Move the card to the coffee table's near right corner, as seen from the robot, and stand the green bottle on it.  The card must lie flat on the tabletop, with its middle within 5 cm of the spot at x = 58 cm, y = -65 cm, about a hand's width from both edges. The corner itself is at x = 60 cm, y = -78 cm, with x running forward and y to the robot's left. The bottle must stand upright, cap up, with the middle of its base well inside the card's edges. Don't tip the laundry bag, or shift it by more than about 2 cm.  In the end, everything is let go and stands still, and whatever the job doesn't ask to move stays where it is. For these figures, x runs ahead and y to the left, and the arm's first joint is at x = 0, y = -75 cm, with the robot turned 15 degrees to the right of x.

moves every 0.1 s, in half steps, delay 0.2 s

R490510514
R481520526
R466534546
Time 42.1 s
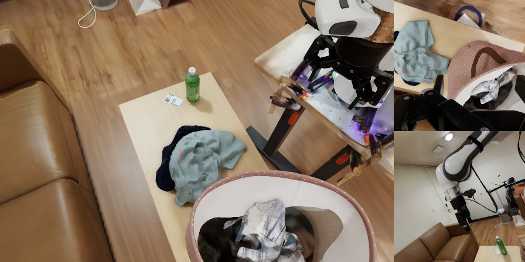C563 R565612326506600499565495424088e654525401

R451544563501502502500
R451542561
R451544563499502503500
R449546565499504503500
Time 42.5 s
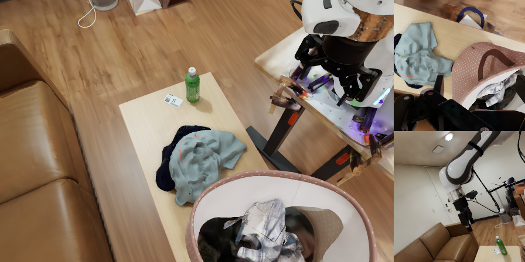C563 R562617331507600499564495423088e654525401

R447550568
R459538553
R457540555501502504493
R455542558501504504493
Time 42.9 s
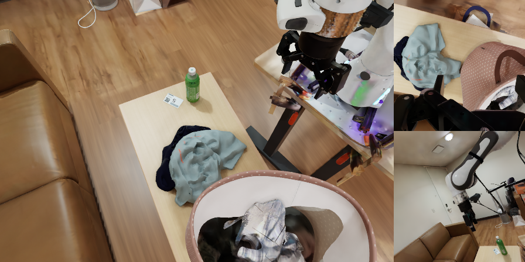C563 R555623340507600498561495421088e652524400

R448548567502506503495
R460538555502504503500
R456542557502506503500
R455544558502506503500
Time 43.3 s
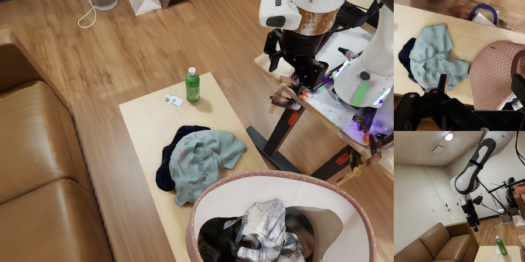C563 R550629348506600498558495419081e649523398

R450550569502508503500
R461540557502506503500
R457544559502506503492
R456546560502506503492
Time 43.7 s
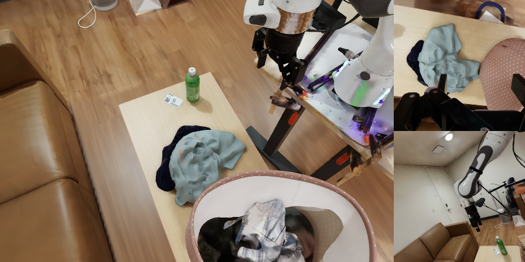C563 R544635355505600498554496416081e645522395

R450552569502508503495
R461542557
R459544558502506503500
R454546561502506503500
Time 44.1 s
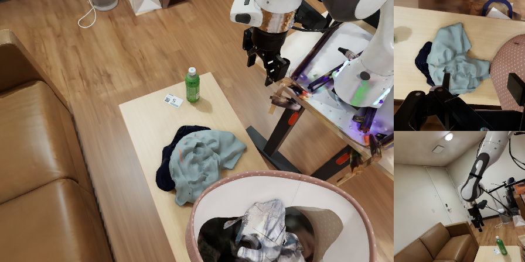C563 R539642363504600498549496413073e639521393

R448550570502508503500
R457538559504506502500
R453540560504506502494
R448544560502506503494
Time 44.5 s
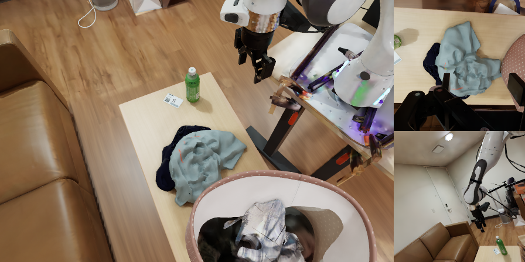C563 R534649371503600498544497410074e633521391

R443550566502508503495
R454540554501506502500
R452544555500508500500
R448546556500508500500
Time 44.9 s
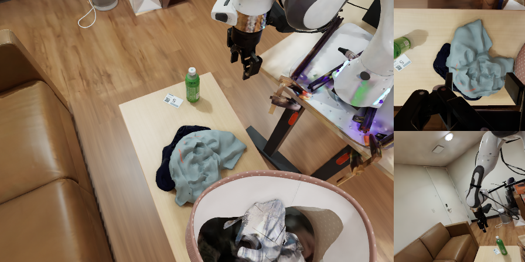C563 R529655379502600499540499408068e625521388

R442552564501510502500
R451542553501506502500
R451546556501506502500
R449550557501506502500
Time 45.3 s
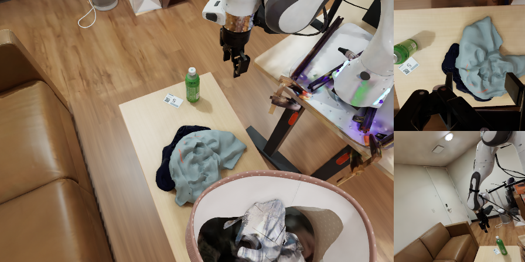C563 R524662387502600499535499406067e615523385

R443556566499508503500
R452544555
R452548558501504502500
R448552560501504502500
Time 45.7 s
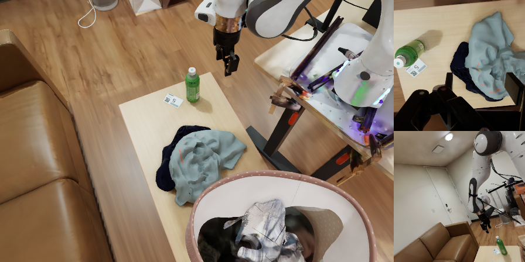C563 R519669394501600499531499405067e606526382

R445558565501504502500
R453546552
R450552552
R447556551501502502500
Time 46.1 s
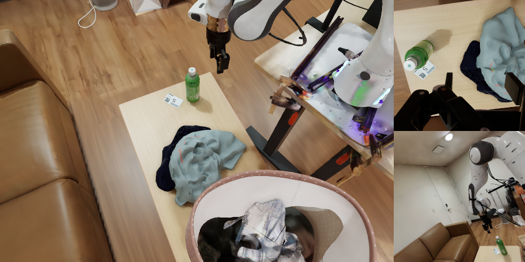C563 R514676402501600500528499404067e596530380

R443562559
R452550548
R452554551
R449558550
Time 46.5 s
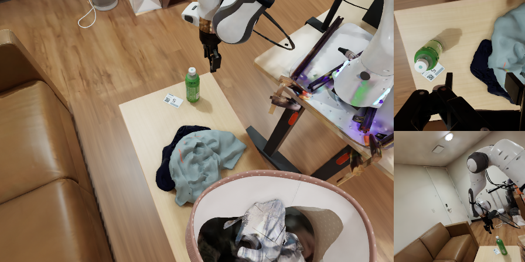C563 R509683410502600500526500403067e586536380

R444564556
R453552545
R452558548
R451562549
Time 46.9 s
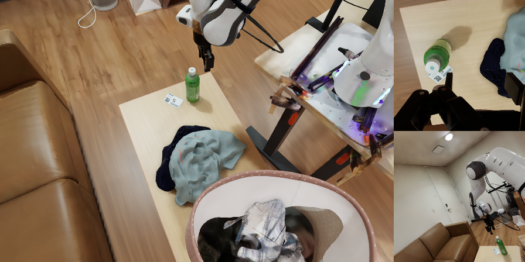C563 R504691417502600501526500403067e578542382

R447566551
R453556545
R457554540
R460548534
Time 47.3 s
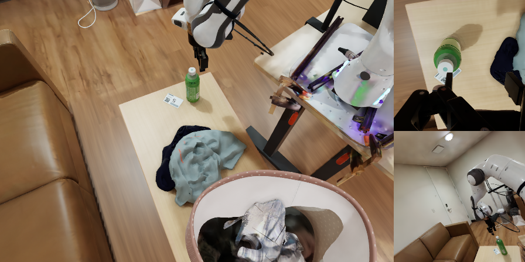C563 R500699424502600501526500403067e571550385

R463542527496498505500
R465536523496498505500
R468530521497498507500
R472526519
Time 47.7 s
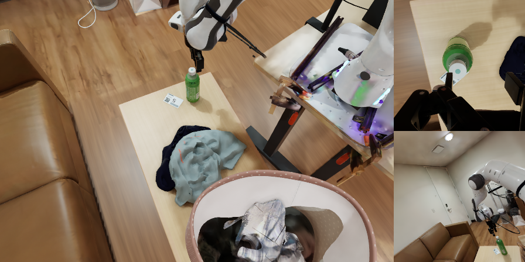C563 R497705428503600501526500403067e566556388

R475522516
R475520514
R477520513
R477520513
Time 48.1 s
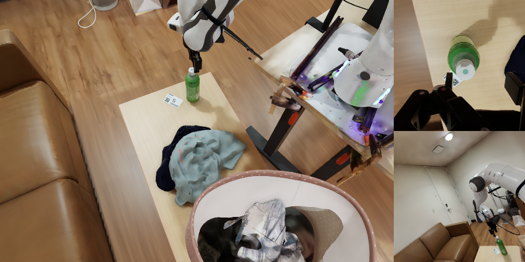C563 R495709431502600501526500403067e564560390

R479516511
R482510509
R483506507
R485504503
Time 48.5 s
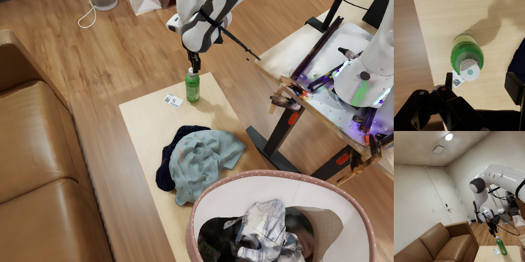C563 R494711432502600501526500403067e563562391

R485502503
R487502502
R491504504
R493504504
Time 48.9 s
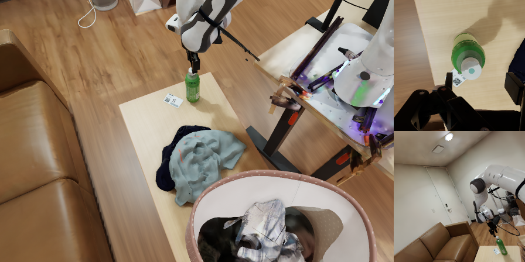C563 R493711432501600501526500403067e563562391

R497502502
hold
hold
hold
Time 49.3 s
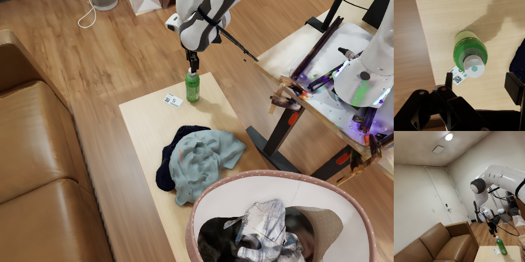C563 R492711433500600500527500404067e563563392

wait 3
R502516503
R503530505
R502532506
R501536509
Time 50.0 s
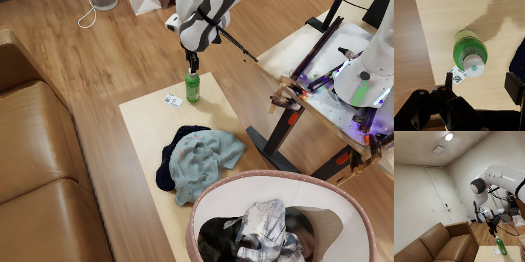C563 R492712433500600500527500404067e562563392

R498534508
R497530509
R496528508
R496520505
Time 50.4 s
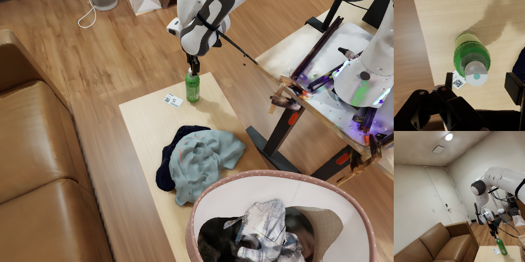C563 R493717433500600500526500404067e561566393

R496518505
R496518505
R497520507
R499518506
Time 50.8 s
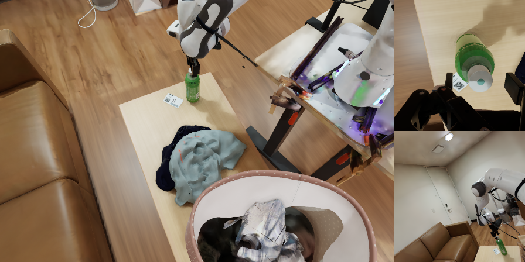C563 R493720434500600500526500404067e560569394

R498512504
R497508502
R496502501
hold
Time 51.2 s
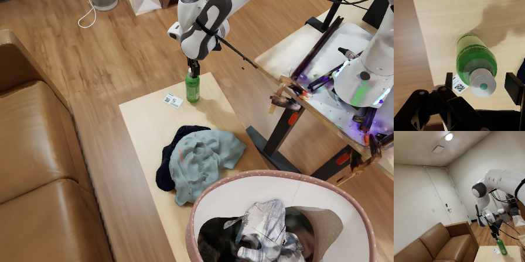C563 R493722435500600500526500404067e559570395

hold
hold
hold
R501502502499500498460
R501502502499500498460
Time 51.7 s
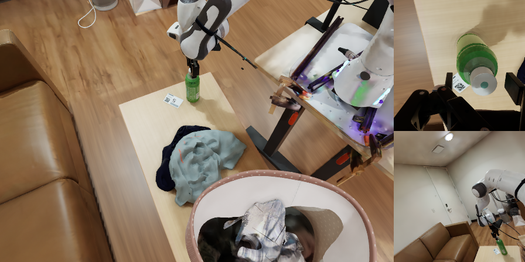C563 R492722435500600500526500404067e559571395

R500502500499500498460
R502500499499500498460
R501500497499500498460
R502500499501500497466
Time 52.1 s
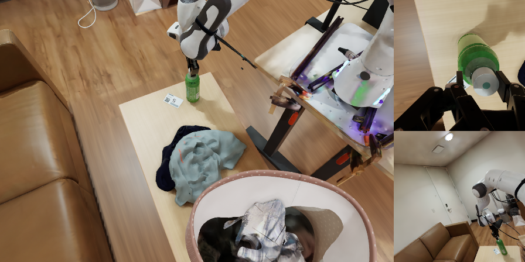C563 R492722435500600500526500404039e559571395

R502500499501500497470
R503498498501500497470
R503498498501500497470
R504498499
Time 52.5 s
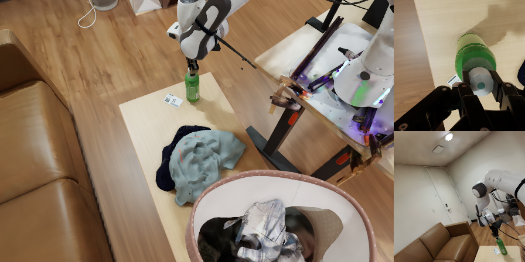C563 R492722435500600500526500404030e559571395

R503498501
hold
hold
R503484501
R503470501
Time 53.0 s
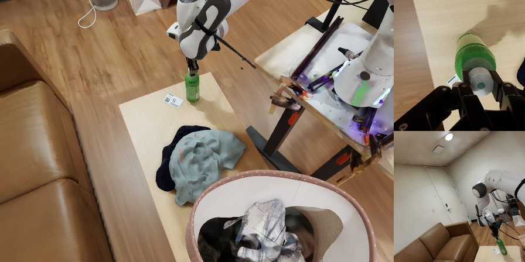C563 R492722435500600499527499404030e559571395

R503460501
R500452500
R500452500
R499456498
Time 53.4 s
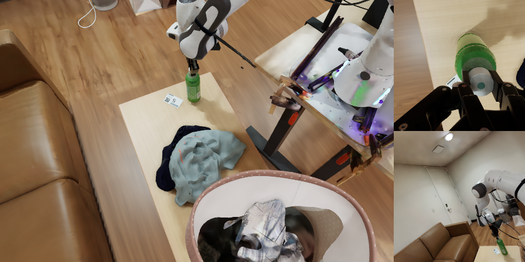C563 R493722435502600500527499404030e559571394

R502462499
R503466498
R506468498
R505470497
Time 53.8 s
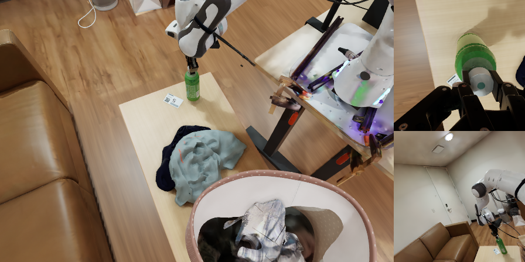C563 R492720435501600500528499404030e559570394

R505472497
R507478496
R508486497
R506496498
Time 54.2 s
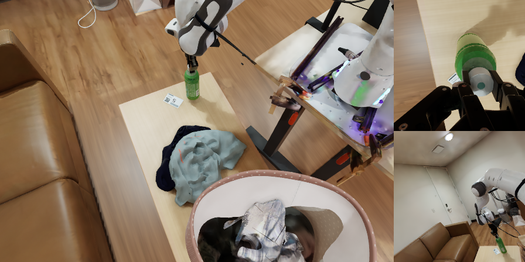C563 R492717435501600500527500404030e560568394

hold
R498506501
R497506502
R494504502
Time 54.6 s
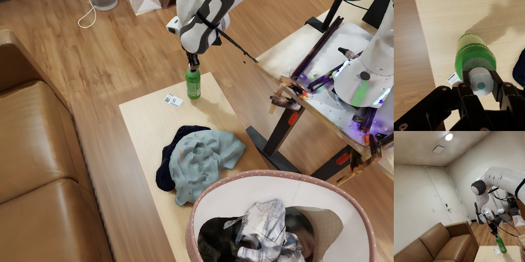C563 R493716434501600500526499404030e561566394

R495504503
R495504503
R493504504
R493504504
R493504504
R493504504
R493504504
R495504503
R497506502
R497506502
R498504501
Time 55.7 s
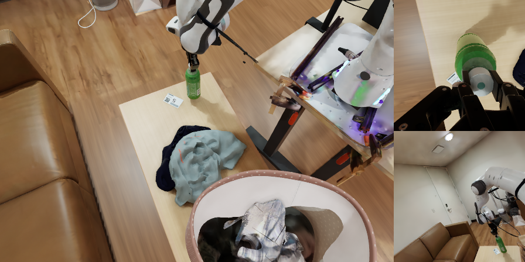C563 R493716435501600500526500404030e561566394

hold
hold
hold
hold
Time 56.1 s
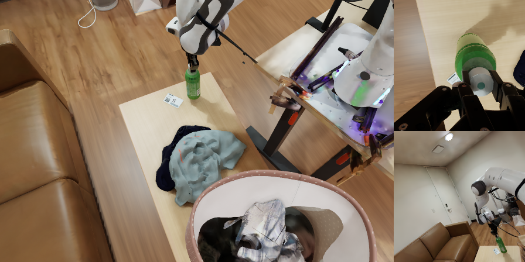C563 R492716435501600500527500404030e561567394

R510500489
R521500477
R537500459
R554500441
R548496445
R550490441
R548484445
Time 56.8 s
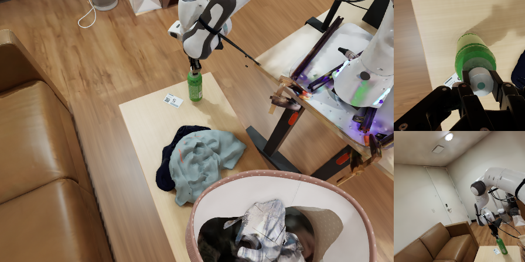C563 R496719431502600501527501404030e561566392

R547482448496502505490
R543480455496502505490
R539484460495504503490
R533486466
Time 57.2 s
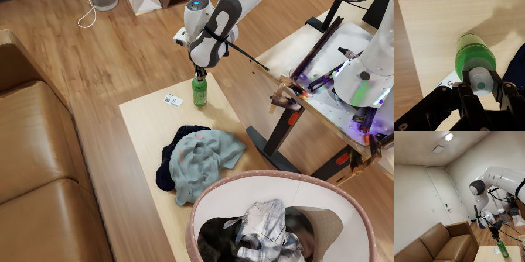C563 R500720426502600502528501404030e561565390

R530488469
R525490469
R524490470
R521492474
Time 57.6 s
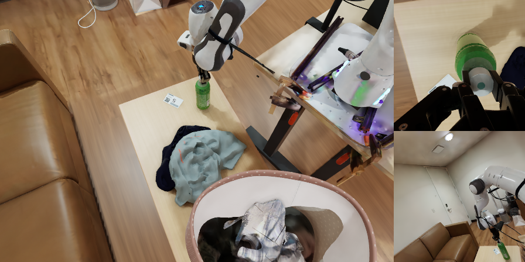C563 R503721423502600501527500404030e562564389

R519496478
R517494482
R513492484
R512492485
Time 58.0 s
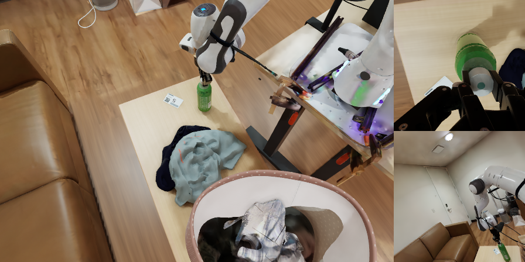C563 R505722421502600501527500404030e562564389

R512492485
R511492488
R510492489
R506492494
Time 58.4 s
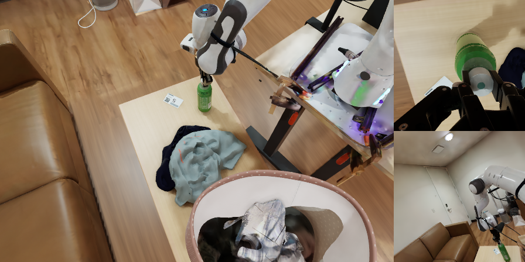C563 R506722420501600501525500403030e562563389

R503492501
R499492506
R497494507
R498498504
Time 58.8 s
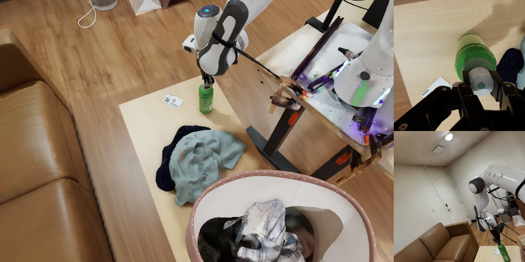C563 R507722418501600500526499403030e562562389

hold
hold
hold
hold
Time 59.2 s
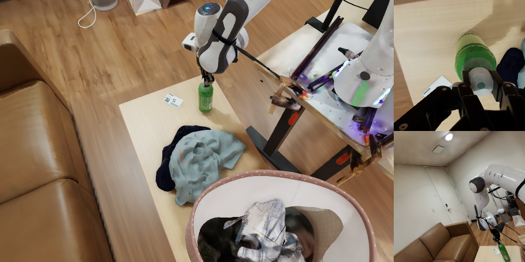C563 R507721419500600499526499403030e563562390

R500508500
R500512500
R498512501502500499517
R499512503502500499517
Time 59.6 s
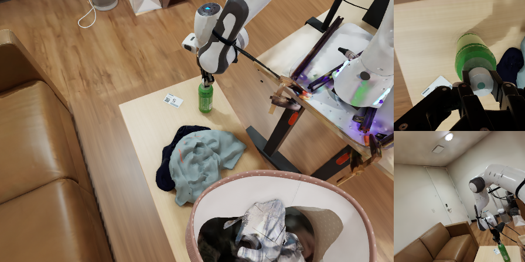C563 R507721419500600499526499403030e563562389

R499512503502500499517
R499512503502500499510
R499512503
R499512503
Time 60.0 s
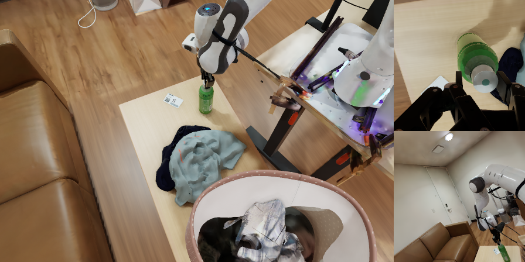C563 R507721419500600499526499403047e563562389

R499512503
R499512503
R499512503
R499512503
R498512504
R495486503501500502540
R495460503501500502540
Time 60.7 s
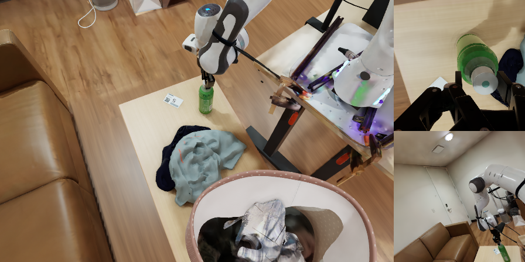C563 R507722419501600499526499403047e563562389

R497436502501500502538
R500414500500500500528
R508424495499500498519
R520442487497500495510
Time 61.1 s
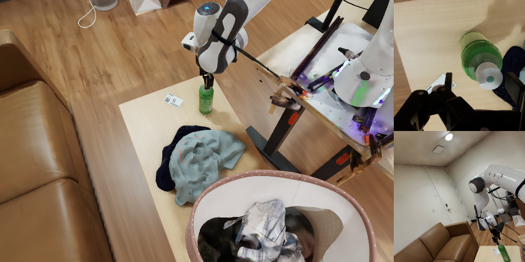C563 R505720420499600501526501404073e563561389

R527462487496500493500
R530474487497502492500
R528480489497502492500
R527480490497502492500
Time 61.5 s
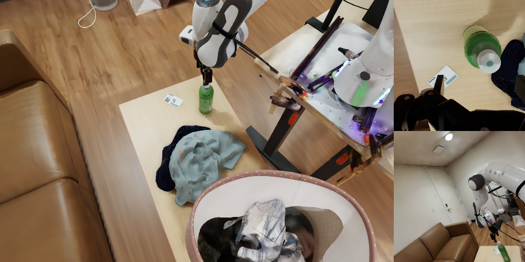C563 R503714420497600501527502404088e566557388

R519480490
R512482492
R505488497
R502496499
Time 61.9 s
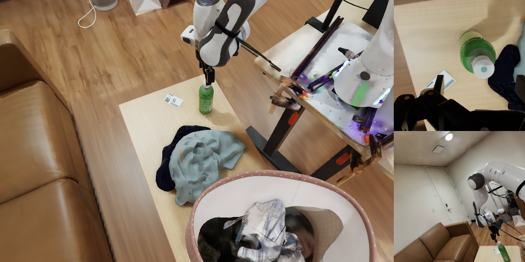C563 R506712419501600500526500404088e567556387

hold
R498506501
R497506502
R497506502
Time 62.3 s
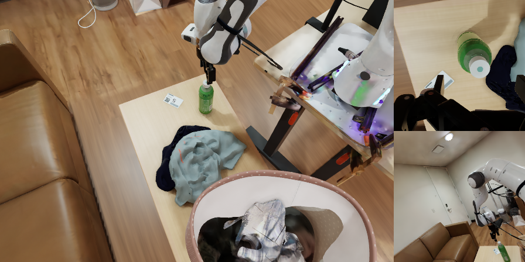C563 R507711419501600500526499403088e568554387

R497506502
R497506502
R497506502
R497506502
R497506502
R497506502
R497504502
R494504502
R494502502
R494502502
R494500502
hold
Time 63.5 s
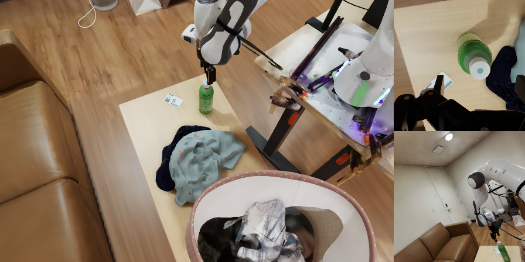C563 R507711419501600500526499403088e568554387

hold
hold
hold
hold
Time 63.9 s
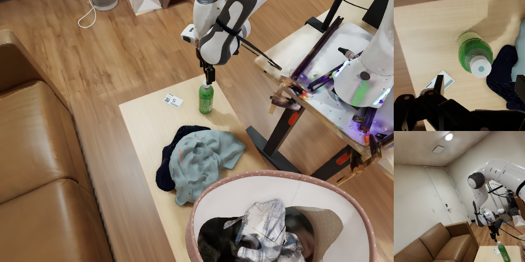C563 R506711419501600500526500403088e567555387

R484498505
R468496509501498502500
R441498515501494502500
R423500522498490501500
R434504519499492498500
R429514523498486501482
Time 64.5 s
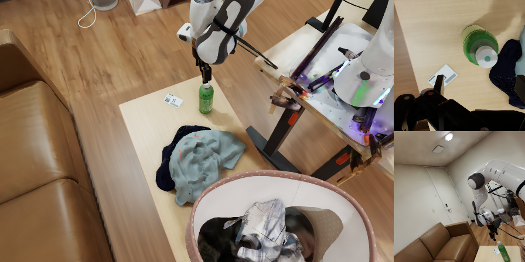C563 R501710420499600501528501404088e566556387

R427524527498478501482
R425530528498474501485
R425546528497468502460
R424560526496462505460
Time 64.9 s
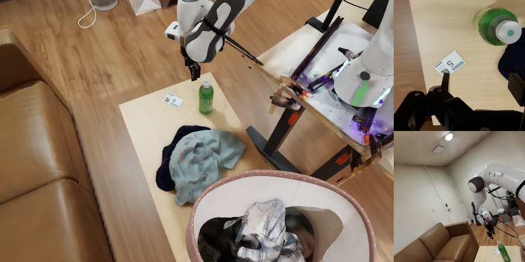C563 R490711423497600502534503406072e563561388

R439556521495466503460
R445568519495466503460
R447576518496466505460
R451576516496468505463
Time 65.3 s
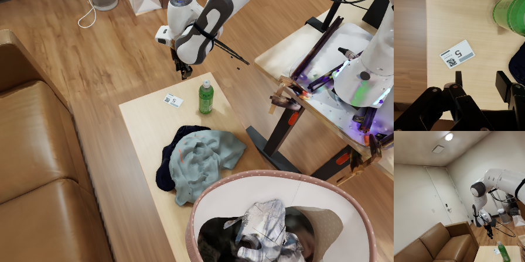C563 R481717427495600503548505413042e559570393

R452586515496472505473
R455592515496478505483
R458596516497482507493
R461600514497486507500
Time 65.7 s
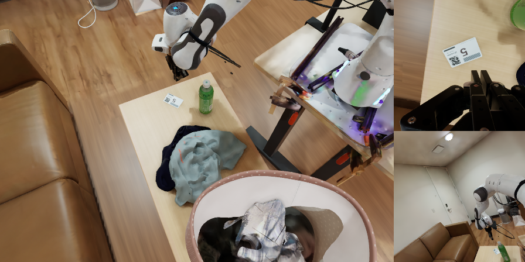C563 R476728429494600501560505420004e556582397

R463602512496490505500
R464596511496494505500
R468572509498494504500
R471562507498496504500
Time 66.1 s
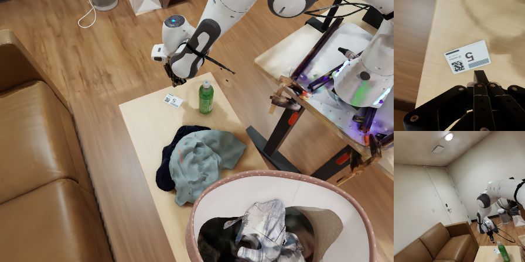C563 R473742431493600501564505423000e554595400

R474552505498496504500
R479544504
R483540504
R486534504
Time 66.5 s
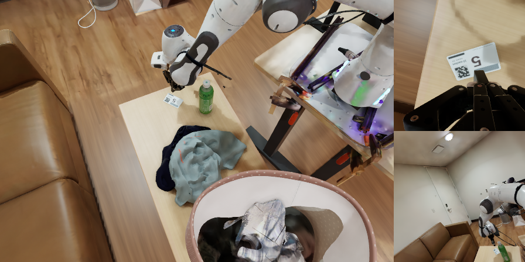C563 R470751431492600502565506424000e554606400

R489530505
R491526504
R492524503
R492522503
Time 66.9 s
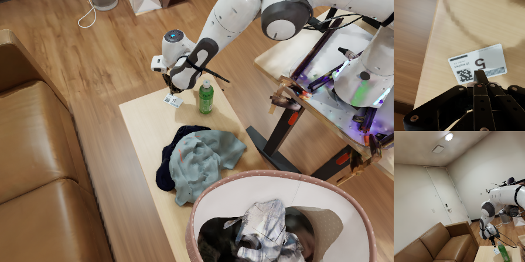C563 R469756432491600502565507425000e554612401

R492520503
R494514502
R497510502
R497504502
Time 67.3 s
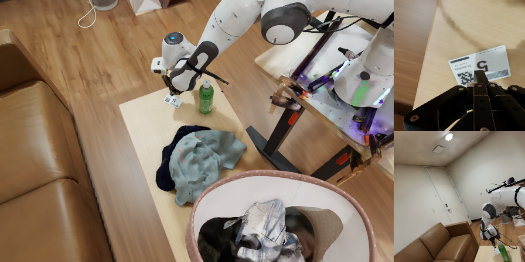C563 R469759432491600502565508425000e555616401

R498502501494502499500
R498500501494502499500
R500502500494502499500
hold
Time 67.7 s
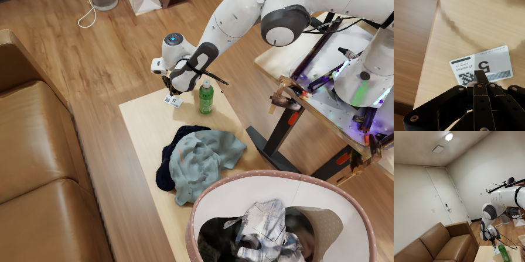C563 R468760432490600502566508425000e555617401

hold
hold
hold
hold
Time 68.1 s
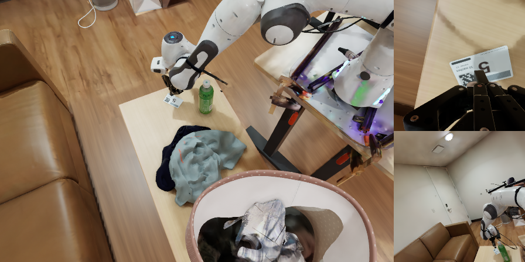C563 R468760433491600500565506424000e556618402

hold
hold
hold
hold
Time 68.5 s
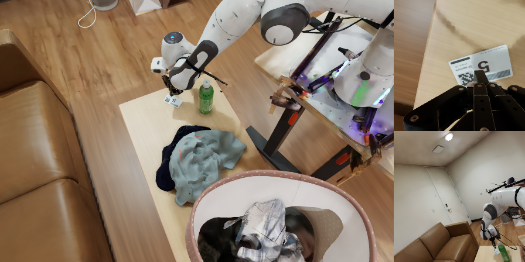C563 R468760432491600499564505424000e556618402

R499506498
R495520496
R494534494502502499500
R491542494
R491538497
R490532499
R491524501
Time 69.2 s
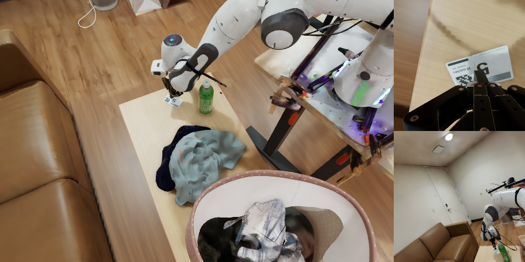C563 R468764431492600499565504424000e557622402

R492520503
R493518504
R494516506
R496516508
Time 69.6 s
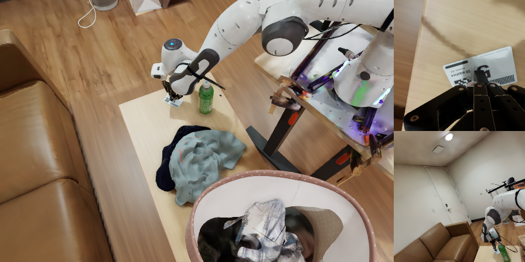C563 R467768430491600498565505424000e558628402

R498518508
R502522506
R503526505
R510526508
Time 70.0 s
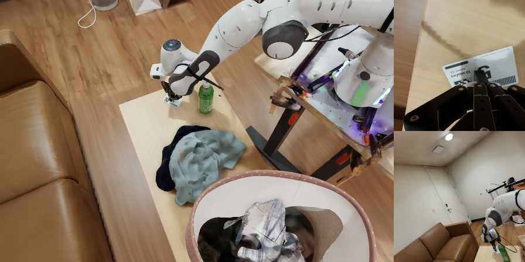C563 R466768430491600499565505424000e559631402

R518526510
R530526514
R543524518
R559524524
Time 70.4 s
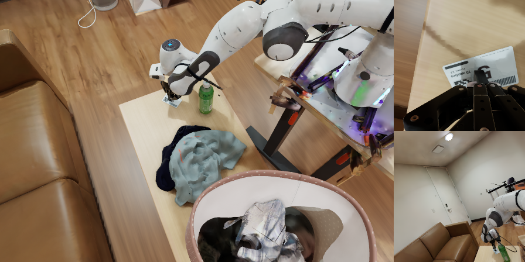C563 R466768431491600499565505424000e560632402

R574524528
R589522530
R601520530501500494500
R609520527502500492500e491438534
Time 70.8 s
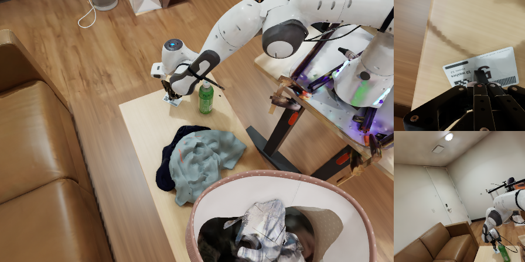C563 R467768433489599500564507423000e559630403

R612524525501500490500
R611524523499500491500
R611524523498502489500
R611522520498500489500
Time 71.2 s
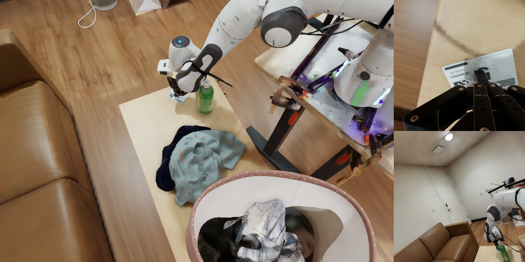C563 R473768437489599501564508423000e558624407

R611522520499498491500
R612522518499498491500
R612520515499498491500
R613518512501498490500
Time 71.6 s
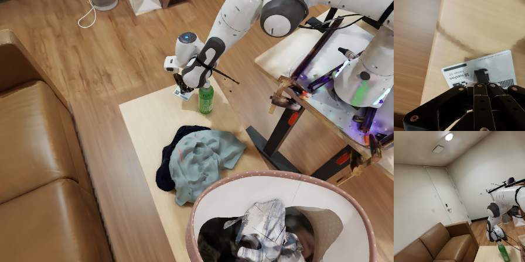C563 R481768442490600500563506423000e559619411

R614518509501498490500
R599514502499498491500
R595516500499498491500
R592516497499498491500
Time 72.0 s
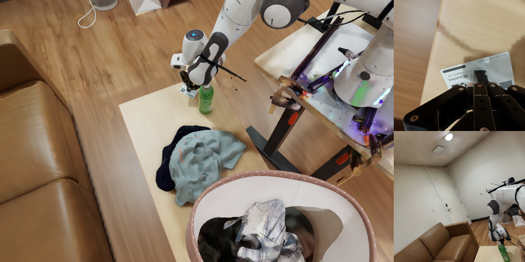C563 R489768445492600500563506423000e559615414

R587520498500498493500
R578522495498498494500
R575520494
R575520494498500494500
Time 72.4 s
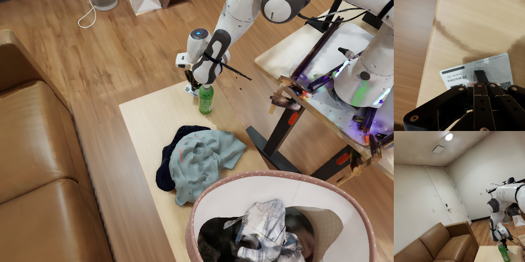C563 R494768446493600500564505423000e559613415

R577520493498500494500
R574520492500498493500
R574520492500498493500
R573520491498498494500
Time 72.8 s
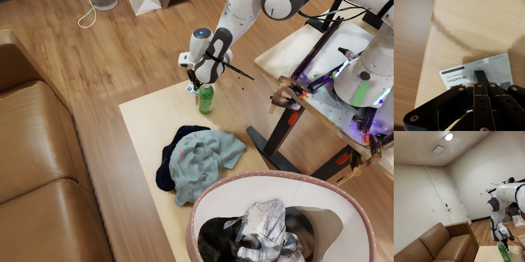C563 R496768447493600500563504423000e560612417

R568520491498498494500
R566520491
R561520491
R558520490
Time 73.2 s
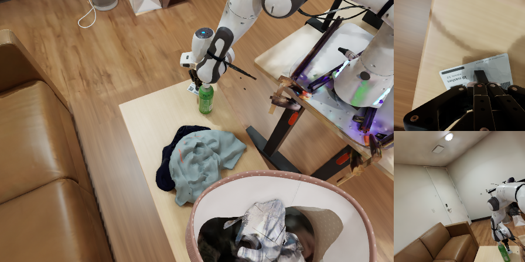C563 R499768447493600500564504423000e560611417

R500500500500500500500
hold
R502498499
hold
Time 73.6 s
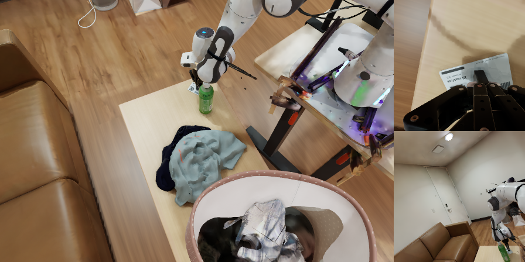C563 R499768447494600500564504423000e560610418

R504500499
R504500499
R504500499
R504500499
R504500499
R504500499
R504500499
R504500499
R504500499
R504500499
R504500499
R504500499
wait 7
R503486501
R503474501
R506442501
R506410501
R506372501501500502516
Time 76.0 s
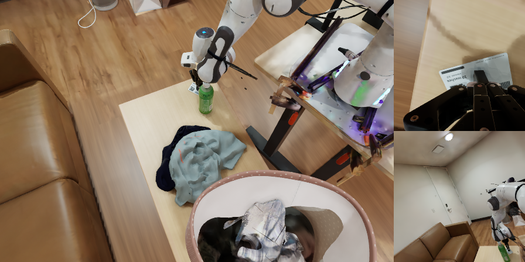C563 R500768446494600499564503423000e560609418

R506344498501500502516
R513330491501500502540
R521324484500500500532
R529326471501500497540
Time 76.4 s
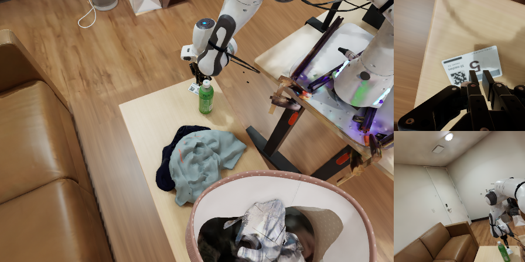C563 R500755446495600499564503423014e560596418

R532330462501500494540
R535338444500500493535
R535344429501502490525
R529370416502504492516
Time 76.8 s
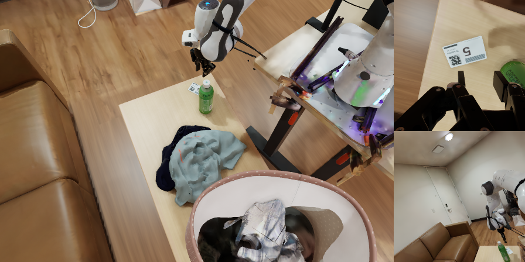C563 R503734444495600499565503424045e563576415

R523396411502504492507
R518420414501506494500
R511444440502506496500
R503466453502506499500
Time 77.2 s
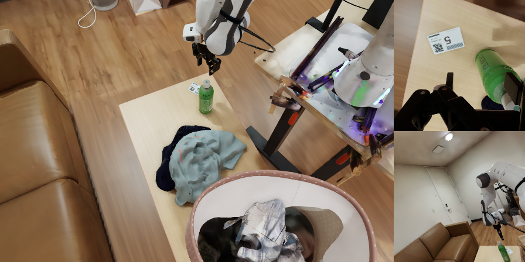C563 R507718432499600499566500425066e567560406

R496480462502506499500
R490488466501506502500
R486490468501506502500
R481488472502506503500
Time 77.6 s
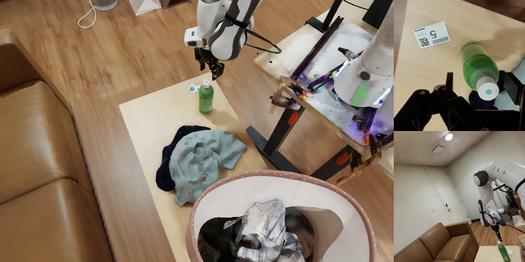C563 R510715424502600499566498425066e568556400

R479488475502506503500
R477488479503506505500
R476488482503506505500
R476490482503506505500
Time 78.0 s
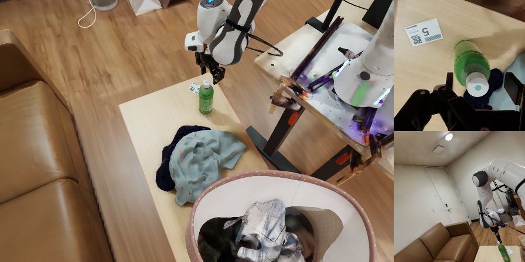C563 R511716420503600499566497425066e568556398

R476490485503506505500
R475490490503506505500
R475488495503506505500
R476488499503506505500
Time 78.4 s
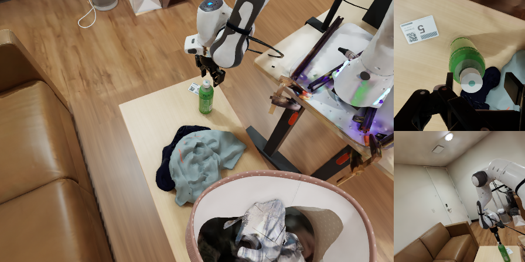C563 R511716417503600499566497425066e568556397

R477488501503506505500
R477488501503506505500
R477488501503506505500
R477488501503504505500
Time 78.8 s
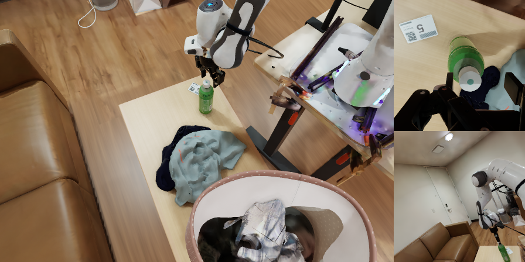C563 R511716416503600499566497425066e567556396

R479490502502502506500
R485492503
R492496503
hold
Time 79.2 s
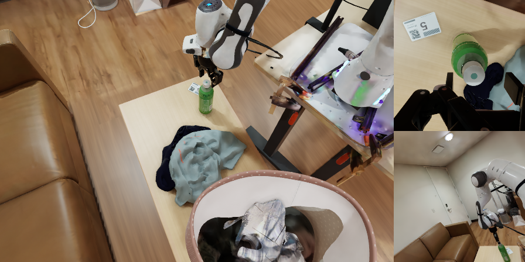C563 R508715416501600500564499423066e567556395

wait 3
R504514502
R504524502
R505532504
R504538502
R503538501
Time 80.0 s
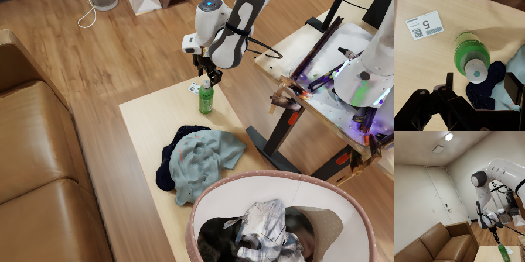C563 R508715417500600500564500423066e567556395

R500538500
R496536498
R494536499
R494536499
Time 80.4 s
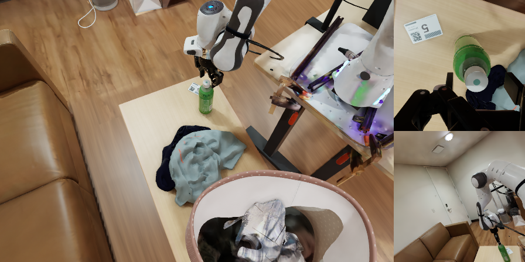C563 R509718417501600501564500423066e566558396

R494530499
R493526497
R493520497
R492518496
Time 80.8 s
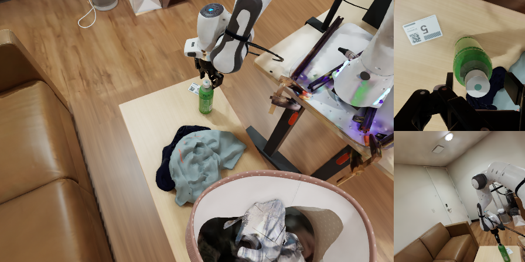C563 R509721418501600501563500423066e565560396

R493518497
R493518497
R494516499
R497512499
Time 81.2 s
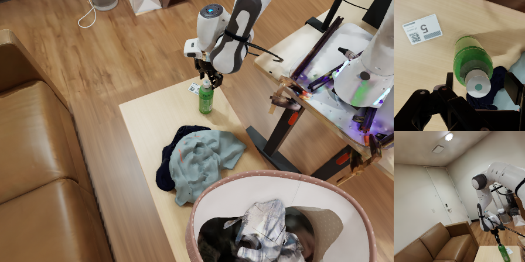C563 R509721417501600500563500423066e565560397

R497506499
hold
hold
hold
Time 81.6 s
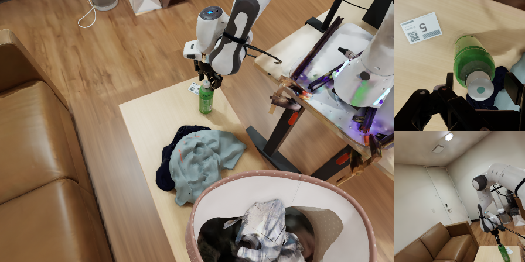C563 R508723417500600500564500423066e564562398

hold
R503498501
R503498501
R503498501
R503498501
R503498501
R503498501
R503498501
R503498501
R503498501
R503498501
R503498501
R503498501
R503498501502500499460
R503498501502500499460
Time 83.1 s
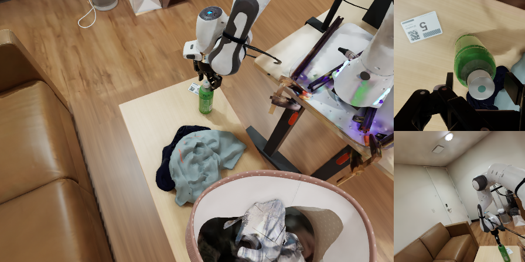C563 R508723417500600500564500423066e564562398

R503498501502500499460
R503498501502500499460
R502498499502500499460
R502498499500500500467
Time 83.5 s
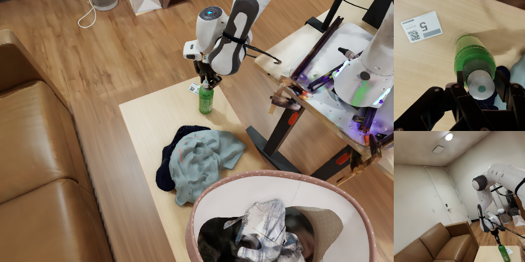C563 R508723417500600500564500423038e564562398

R502498499500500500470
R502498499500500500470
R502498499500500500470
hold
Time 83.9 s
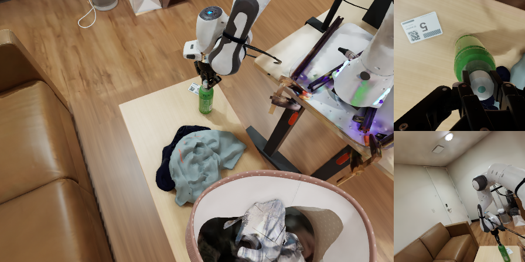C563 R508723417500600500564500423030e564562398

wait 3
R502482499
R502468499
R499460498
R496452501
R493458500
R494468499
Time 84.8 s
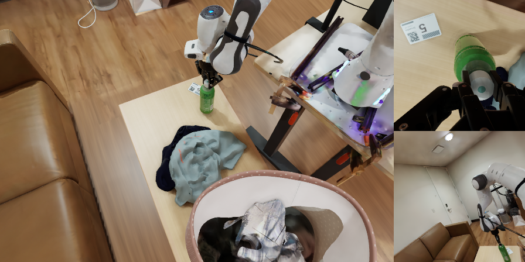C563 R509722417500600500564500423030e565561397

R497478499
R497484499
R497486499
R496488501
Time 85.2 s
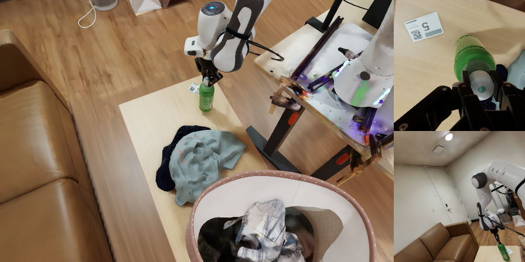C563 R509719417499600500564501423030e566558397

R494490499
R496494501
hold
hold
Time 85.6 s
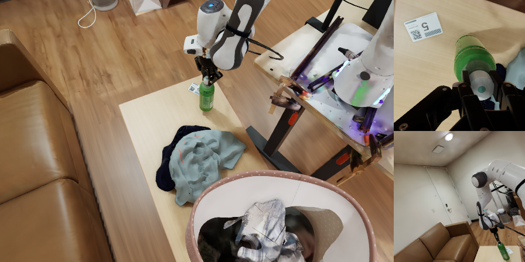C563 R509717417500600500564500423030e567557396

R498504501
R498504501
R498504501
R498504501
R498504501
R498504501
R498504501
R498504501
R498504501
R498504501
R498504501
R498504501
R498504501
hold
hold
R496502501
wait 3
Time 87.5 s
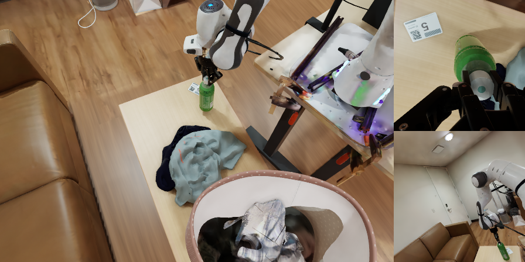C563 R508717417500600500564499423030e567557396

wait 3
R495500515
R492500532
R482500557
R478500576
R474502591
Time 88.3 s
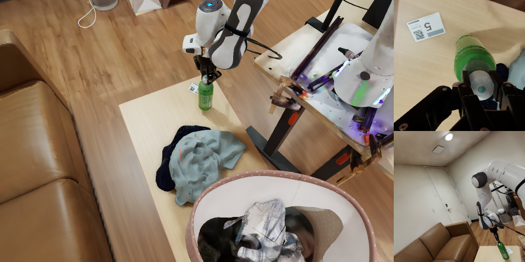C563 R507717419500600500564500423030e567558397

R473506597
R479506571
R480510561496494498490
R482512550496494498490
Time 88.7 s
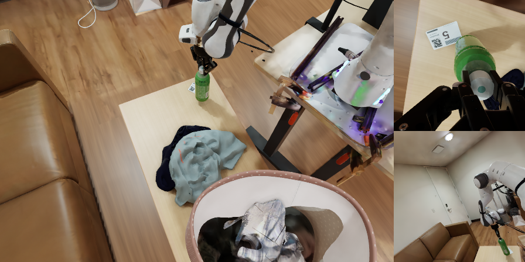C563 R504716432500600501562501422030e566560402

R482512545497494499490
R485512539497494499490
R489514534497494499490
R491514530497494499490
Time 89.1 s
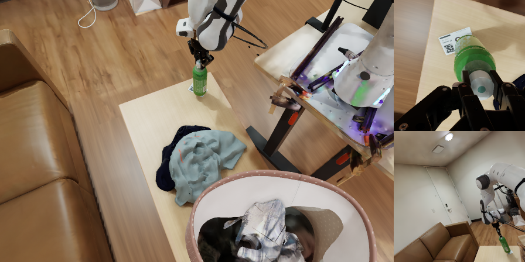C563 R501717440500600501562501422030e566563406

R492514524497494499490
R494514523496494498490
R494512520496494498490
R495514518497494499490
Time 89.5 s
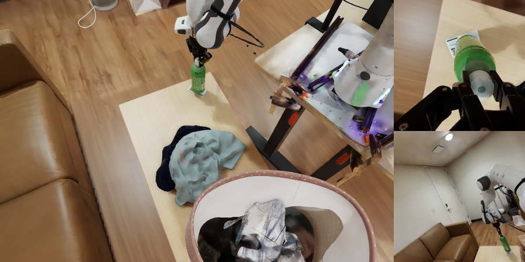C563 R500719443500600501562501422030e565565408

R495516515
R498516511
R500512507
R500508507
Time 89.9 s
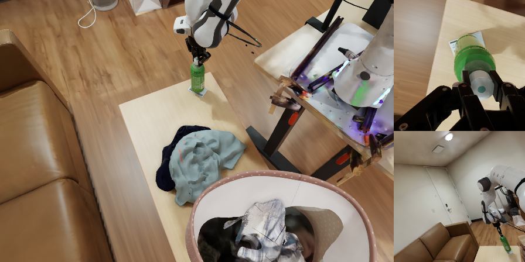C563 R499721446500600501562501422030e564567409

R501504504
R501502504
R501502504
R501502504
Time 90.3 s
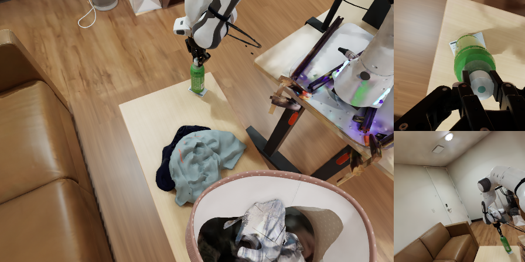C563 R499722446501600501562501422030e564569409

hold
hold
R499502496
R498500494
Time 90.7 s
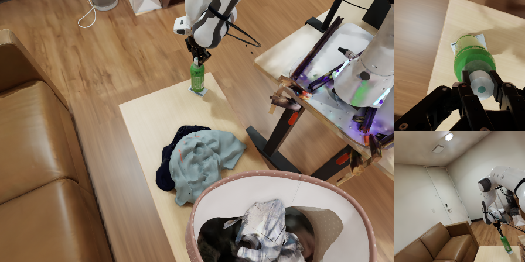C563 R499722447501600501564501423030e564569410

R498500494
R499500496
hold
hold
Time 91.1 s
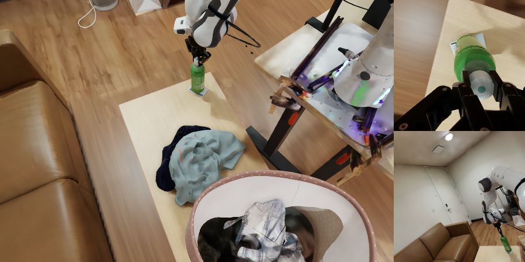C563 R499722447500600500565500424030e564569411

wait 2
R500504500
R499508498
R499508498500502500517
R499506498500502500517
R497504499500502500517
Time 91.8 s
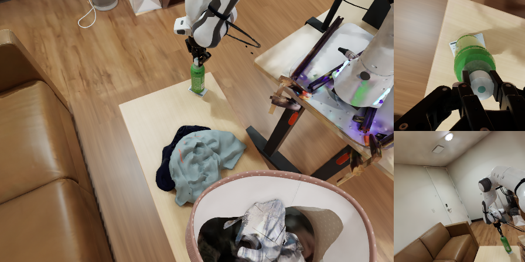C563 R499722447501600500565500424030e564569411

R499504498500502500510
R505506497
R507508496
R507508496
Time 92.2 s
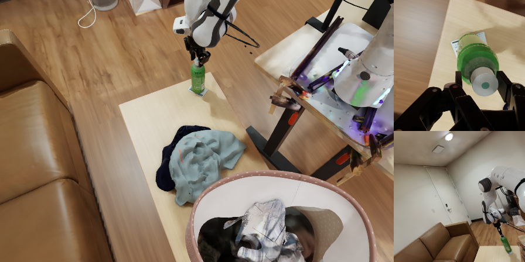C563 R498722447500600500564500424047e564569411

R507508496
R505506497
R503504498
hold
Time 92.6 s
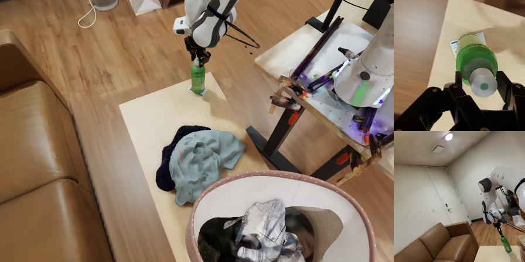C563 R499723447500600500564500423047e564569411

R500478500500500500540
R500454500500500500540
R499412498500500500538
R502372499500500500529
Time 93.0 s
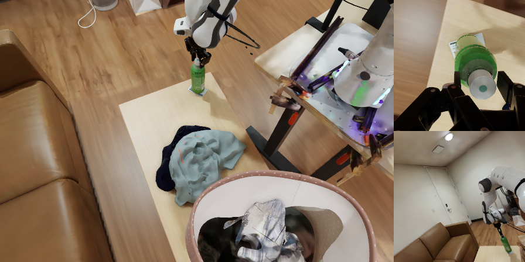C563 R499723447501600500564500423054e564569411

R508386497500500500520
R517416496501500497510
R524454496
R524480496
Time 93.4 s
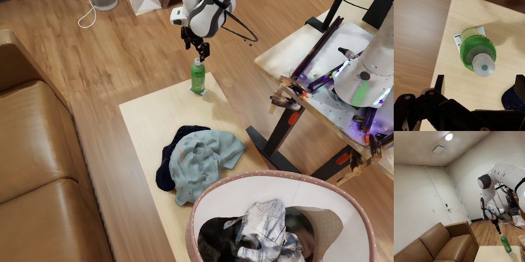C563 R496711447499600499564500423088e567563410

R521490498
R517490501
R511488502
R506486501
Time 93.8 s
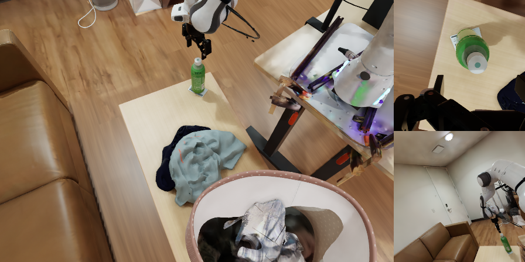C563 R498708447500600499564499423088e569559409

R503488501
R501492502
hold
hold
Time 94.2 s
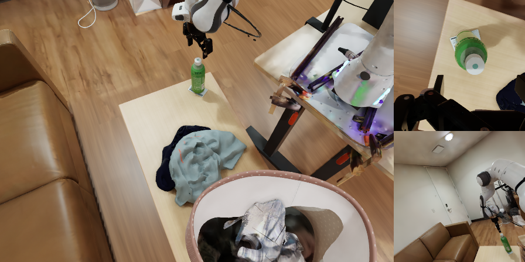C563 R499707447501600500564499423088e569558408

R500504500
R500504500
R498504501
R498504501
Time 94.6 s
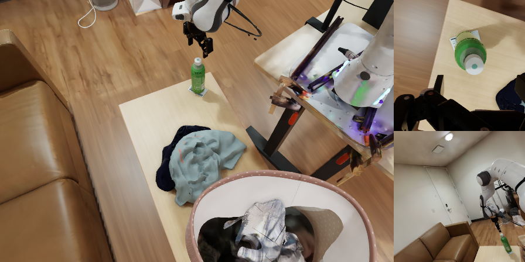C563 R499706447501600500564499423088e570557408

R497504499
R497504499
R497504499
R497504499
R497504499
R497504499
R497504499
R497504499
R497504499
R496504501
R496502501
R496502501
R495500503
R495500503
R497500502
hold
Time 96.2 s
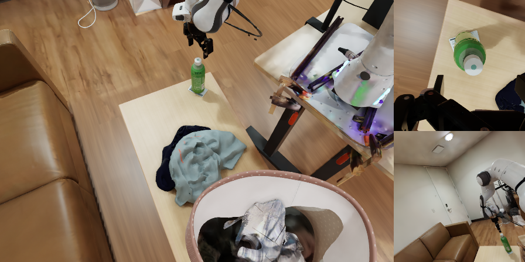C563 R499707446501600500564499423088e570558408

hold
hold
hold
hold
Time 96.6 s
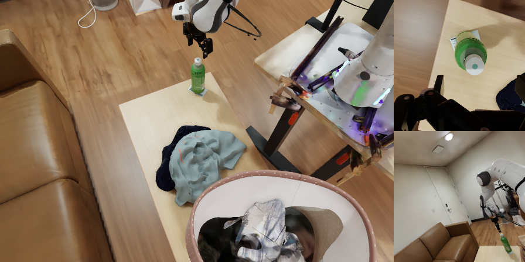C563 R499707447501600500564499423088e569558408

done
